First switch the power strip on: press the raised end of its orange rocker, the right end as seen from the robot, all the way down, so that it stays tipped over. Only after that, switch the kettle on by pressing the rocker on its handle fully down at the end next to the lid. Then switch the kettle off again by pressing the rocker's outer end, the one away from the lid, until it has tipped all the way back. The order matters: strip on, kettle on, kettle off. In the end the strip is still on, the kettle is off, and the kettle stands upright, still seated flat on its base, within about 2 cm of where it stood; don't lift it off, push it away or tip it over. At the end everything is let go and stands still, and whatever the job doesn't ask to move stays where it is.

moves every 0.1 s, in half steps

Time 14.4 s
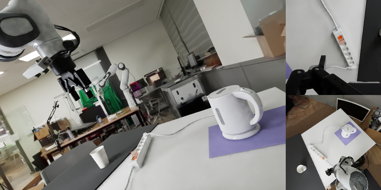C504 R443494397498596528424481562087e377401286

R504524518499496502460
R506546537496492503460
R509556545498490504460
R511570557497486505460
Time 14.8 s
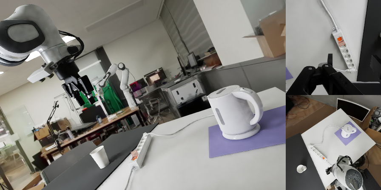C504 R443500400497596526422481560062e381399290

R517574565496484507460
R519572568496482507460
R523576570494480508460
R524578573494478508461
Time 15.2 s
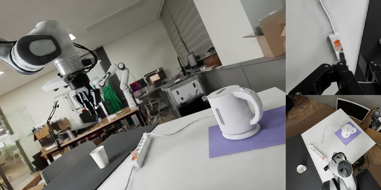C504 R443511407491597523418480553026e389396303

R525578571494476508469
R525582571494476508478
R525584571494476508488
R526584569495476509500
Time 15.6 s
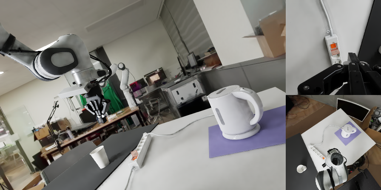C504 R444523415485597517413479544000e398397320

R526586569495476509500
R525588566495476509500
R524586564495478506500
R520588562495478506500
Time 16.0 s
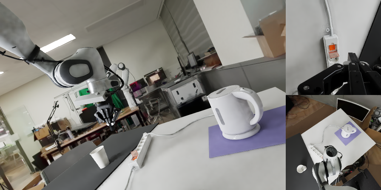C504 R447536422480597512409477534000e404401336

R518590561496480507500
R515588559496482507500
R514590556496486507500
R513592554499490506500
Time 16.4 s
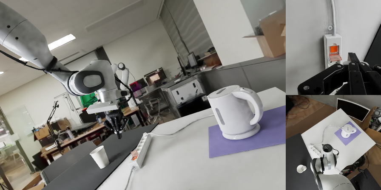C504 R448549428477597507407476527000e410408350

R512586551500492504500
R514564543503496504500
R515556537
R515546532
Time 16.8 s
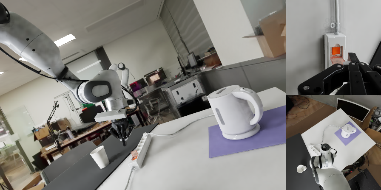C504 R448560431475597505407475525000e413415358

R515540528
R511536526
R512530524
R511524523
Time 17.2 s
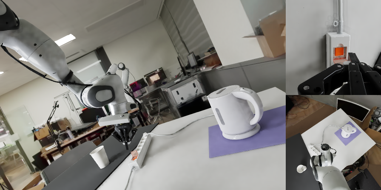C504 R448565433475597505407475525000e415419362

R511520522
R510520521
R510520521
R510518521
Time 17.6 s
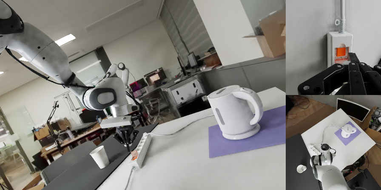C504 R449568434475597505407475525000e416421364

R509512518
R509508518
R508502515
R508500515
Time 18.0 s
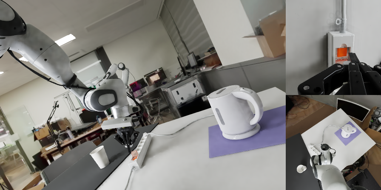C504 R449570434475597505407475525000e416422364

R508500515
R508500515
R508500511
R505500507
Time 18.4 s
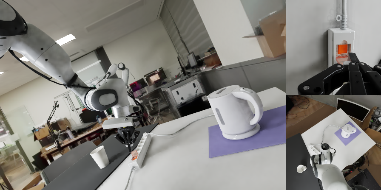C504 R450569436475597507407474525000e417422364

R503502504
hold
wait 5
R500512496
R499528493
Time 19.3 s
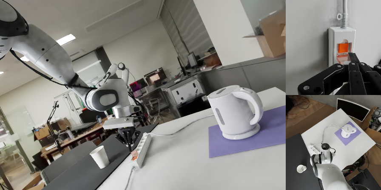C504 R450570436475596507407474525000e418423365

R499526493
R498532495
R499532497
R500530500
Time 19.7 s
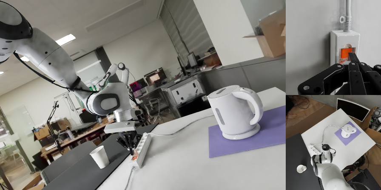C504 R449575435475597507407474525000e419425366

R502524501
R501520503
R503518504
R501518503
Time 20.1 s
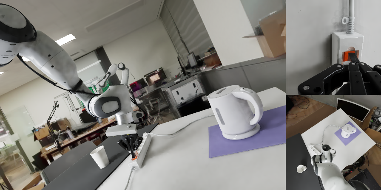C504 R449578435475597507407474525000e420427368

R501520503
R502518501
R502514501
R502508501
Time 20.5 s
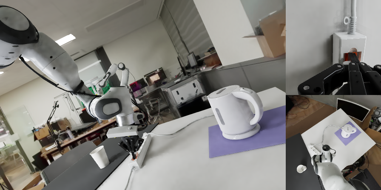C504 R449580435475596507407474525000e420428368

R502508501
R502508501
R502508501
R502508501
R502508501
R502508501
R502508501
R501508498
R501508498
R501506498
R501508498
R500478496
R499450493
R517408484501502498500
R535366475501506498500
R557342455499512497500
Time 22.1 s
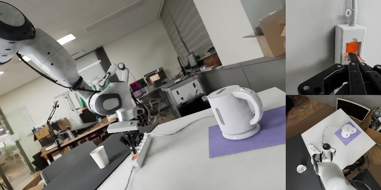C504 R454572437476597510407474525000e420425366

R540370448496510498500
R544376435496514498500
R553388426496520498500
R573388418497524496500
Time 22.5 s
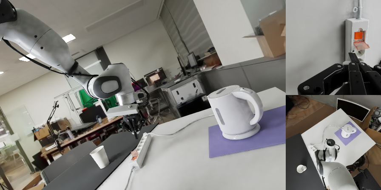C504 R466557433480597514408477532000e419416357

R575398419499526497500
R566410423499524497500
R554422429499522497500
R529442443496516500500
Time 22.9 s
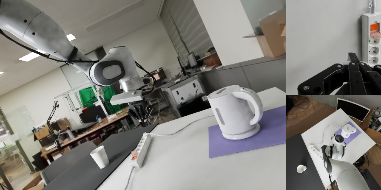C504 R481547425486597519412479542000e419412350

R528448445497518501500
R534448446498520499500
R548446441499522497500
R537450449498518499500
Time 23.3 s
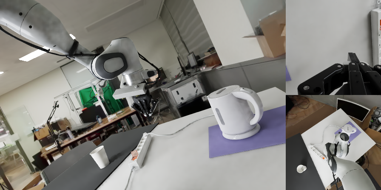C504 R490542420489597521415480549000e420411347

R541450449501520498500
R547452452501520498500
R558452451502524496500
R545458460502520496500
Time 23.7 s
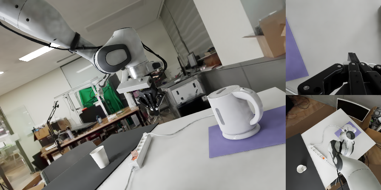C504 R499539414493597523419481556000e421410345

R550460463502520496500
R554460465504522497500
R566458462505526496500
R552464468504522497500
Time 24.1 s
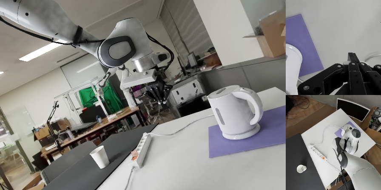C504 R509535408499597525424483563000e423410343

R557470468504522497500
R562474471505522496500
R573476467505524496500
R558480474504520497500
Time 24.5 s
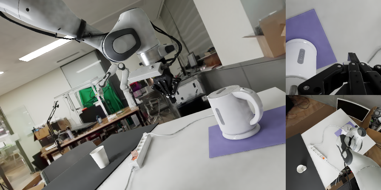C504 R520533403504596527430483569000e425410342

R564484472504520497500
R570484473504522497500
R580486471505524496500
R564486476504520497500
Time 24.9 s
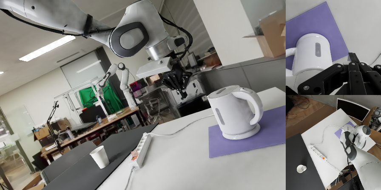C504 R530532399509595528436484575000e429412342

R567488478504520497500
R572490478505520498500
R582490475505520498500
R567490478504516497500
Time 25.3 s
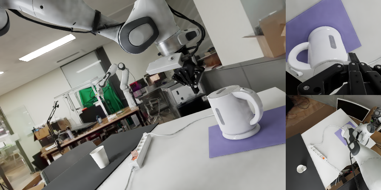C504 R541532395514595530442483580000e433416343

R572494478503516499500
R575494480503516499500
R585496478504518497500
R567494483503514499500
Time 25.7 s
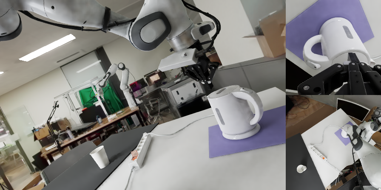C504 R553533390518594530447484583000e439420343

R571498484503512499500
R574500486502510501500
R581502485504510502500
R566500489503508504500
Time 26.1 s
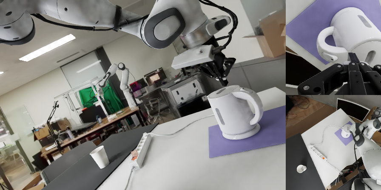C504 R564536386521593529450484585000e445426344

R560500492503506504500
R550498499503504504500
R543496504503504504500
R538494506504502506500
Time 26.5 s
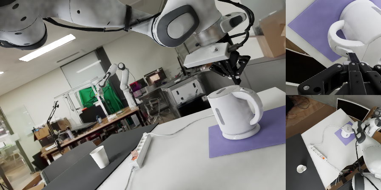C504 R572539384522593529452485586000e450432344

R530492506504502506500
R526488506504502506500
R521486506502502505500
R516486508
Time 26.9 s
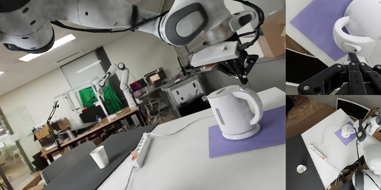C504 R576540383522593529452484586000e453436344

R516484508
R514484507
R511482505
R504482506
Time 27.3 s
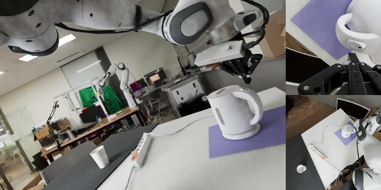C504 R579541383522593529452484586000e455439343

R499480506
R495478509
R494478508
R494476508
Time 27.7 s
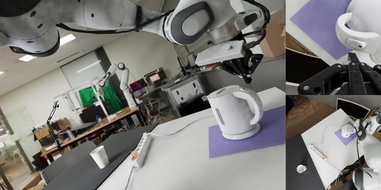C504 R579541384521593530452483586000e455440343

R495480504
R496484500
R494490495
R494494495
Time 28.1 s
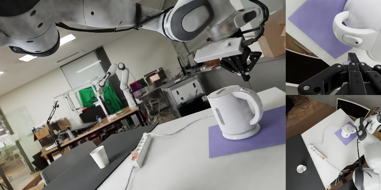C504 R579539384520593530453482586000e456439343

R493496496
R495498497
R495498497
R495500497
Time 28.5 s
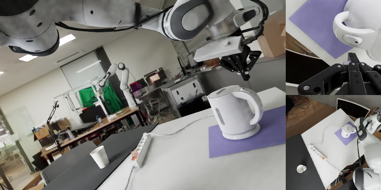C504 R579538384520593530453483586000e455439343

R495500497
R495502497
R495502497
hold
hold
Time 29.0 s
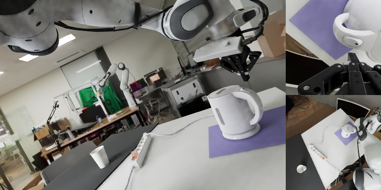C504 R578539384520593530453482586000e455439343

hold
hold
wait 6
R503508499
R500516500
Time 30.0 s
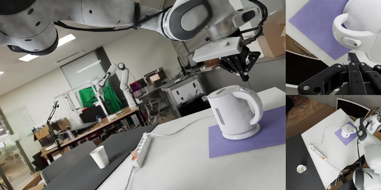C504 R578539384519594530453482586000e455438343

R500520500
R501524503
R503524504
R504526505
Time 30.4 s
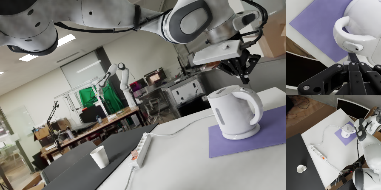C504 R577541383519594529453483587000e455438343

R506526505
R507522508
R509518509
R510514507
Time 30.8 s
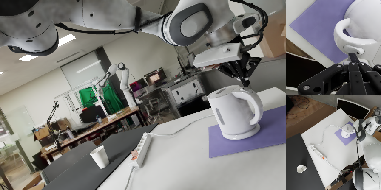C504 R576543383519594528453483587000e455439344

R510512507
R510510507
R510510507
R508506506
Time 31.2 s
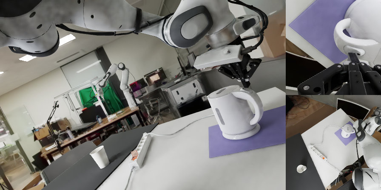C504 R577544384520594529453484587000e455439344

R509502505
R509498505
R508496502
R506498501
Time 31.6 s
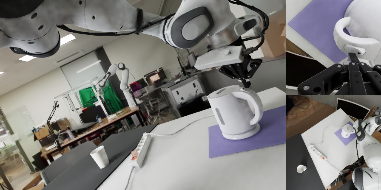C504 R577544384520593529453483586000e456440344

hold
hold
hold
hold
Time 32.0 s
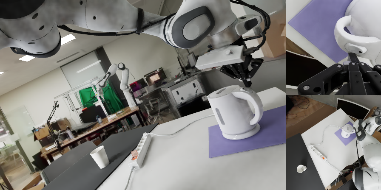C504 R578544384520593530453483586000e456441344

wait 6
R495500506
R493502510
R493502510
R492502512
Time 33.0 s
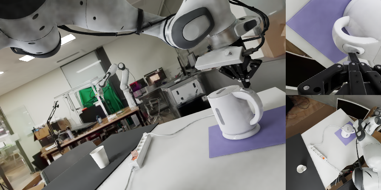C504 R577544385520593530452482586000e456441344

R491504513
R492502512
R494502508
R495502506
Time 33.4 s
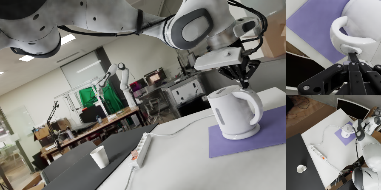C504 R577544386519593530452482586000e456441344

R495502504
R495502504
R496502503
hold
hold
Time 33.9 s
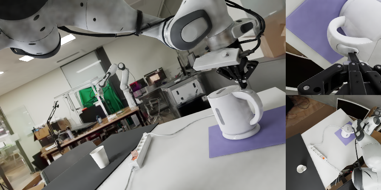C504 R576545388519593531452482586000e456441344

R501502494
R501502494
R501500494
R500500496
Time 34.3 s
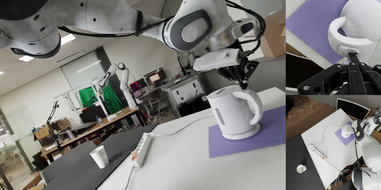C504 R576545387519593530453482586000e456441345

hold
hold
hold
hold
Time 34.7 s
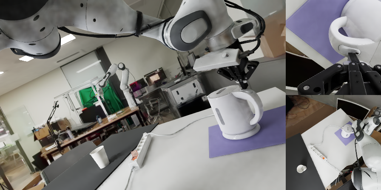C504 R577545387520593530453483586000e455441345

hold
R502494496
R503488495
R505490489
R507494486
R508496484
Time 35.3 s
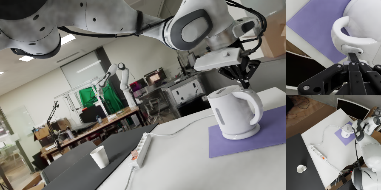C504 R577545385521593529453484587000e455441345

R508498484
R506500488
R505500491
R503500495
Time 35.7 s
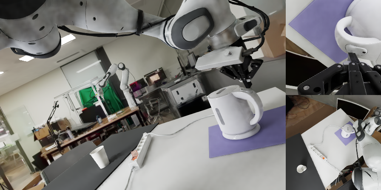C504 R578545384521593529454484587000e456441344

hold
hold
hold
R500500504
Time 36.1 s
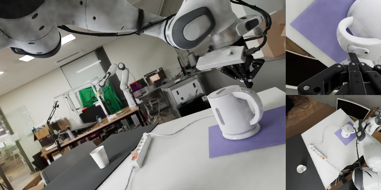C504 R578545383521594529453484587000e456441344

R499498506
R502498505
R503496504
R503498504
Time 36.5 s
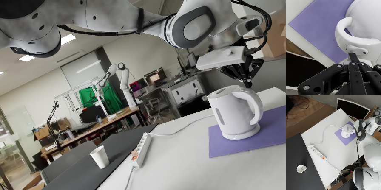C504 R578545383520593530453483586000e456441343

hold
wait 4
R504508497
R504514497
R505518496
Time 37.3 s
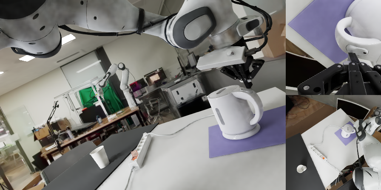C504 R578545383520593530453482586000e456441343

R505520496
R506516496
R504512497
R503512499
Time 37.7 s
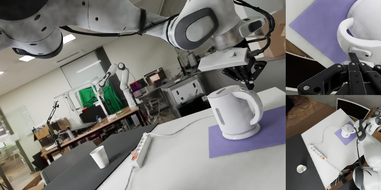C504 R578547383519594530453482586000e457442343

R502510501
R501508503
R500506504
R500506504
R500506504
R500506504
R500506504
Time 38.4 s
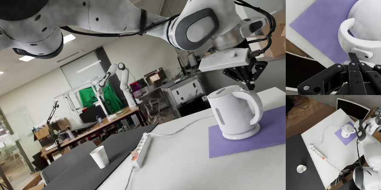C504 R579547382520593530453483586000e457442343

R500506504
R499506502
R499506502
R497506501
R497506501
R498474499
R500444496
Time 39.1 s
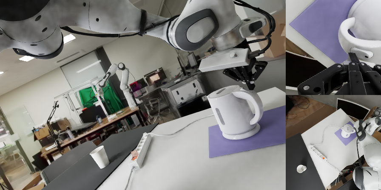C504 R579547383520593530452483586000e457442343

R500444496
R499446493
R494454490
R493462487
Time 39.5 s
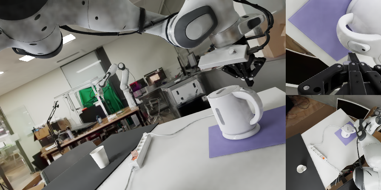C504 R580544384521593530452483586000e457442343

R491466487
R491466487
R492468485
R494478486
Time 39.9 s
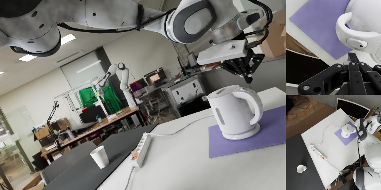C504 R580540383520593530452482586000e456440342

R494490490
R492502494
R493508496
R496508500
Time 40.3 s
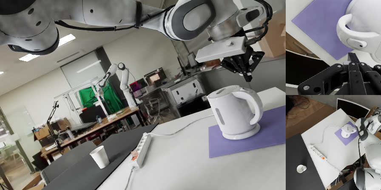C504 R579540382519593530453482586000e456439342

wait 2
R504498500
R504498500
R505498498
R504498500
R504500500
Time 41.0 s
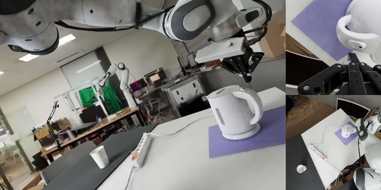C504 R579540382519594530453483586000e456439342

hold
hold
hold
hold
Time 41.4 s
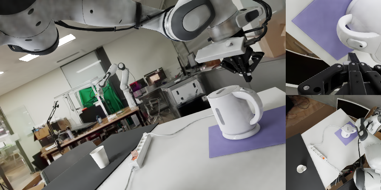C504 R579540382520593530453483586000e455438342

R481462493500500500540
R463422485500500500540
R445384481502500501540
R429362477502500501540
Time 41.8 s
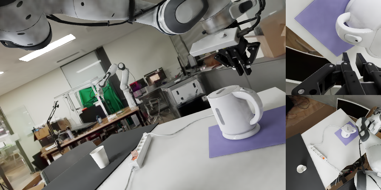C504 R577530381522593529453484587023e452433341

R436396481503500504540
R445440485502498505540
R460482491501498507540
R474506494499498506540
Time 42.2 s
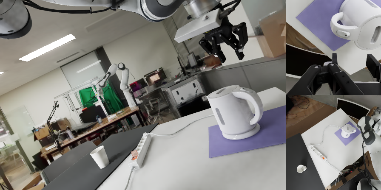C504 R571519379522593530453483587058e445423338

R484510496499498506534
R489506499500498504525
R494500499501498503517
R497496501499498502508
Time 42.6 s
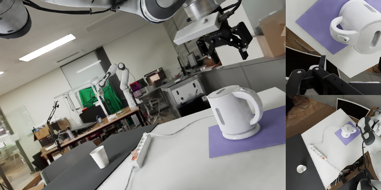C504 R570520379521593530453483587087e445423339

R500496500
R500494500
R502496501
R504496502
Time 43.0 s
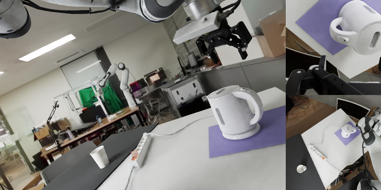C504 R569520378520593530453483586087e445422338

R504498502
hold
hold
hold
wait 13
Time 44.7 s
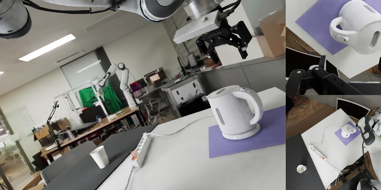C504 R570520379520593530452483586087e445423339

hold
hold
hold
hold
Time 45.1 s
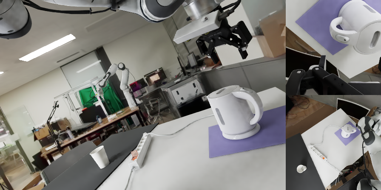C504 R570520379520593530452483586087e445423339

done
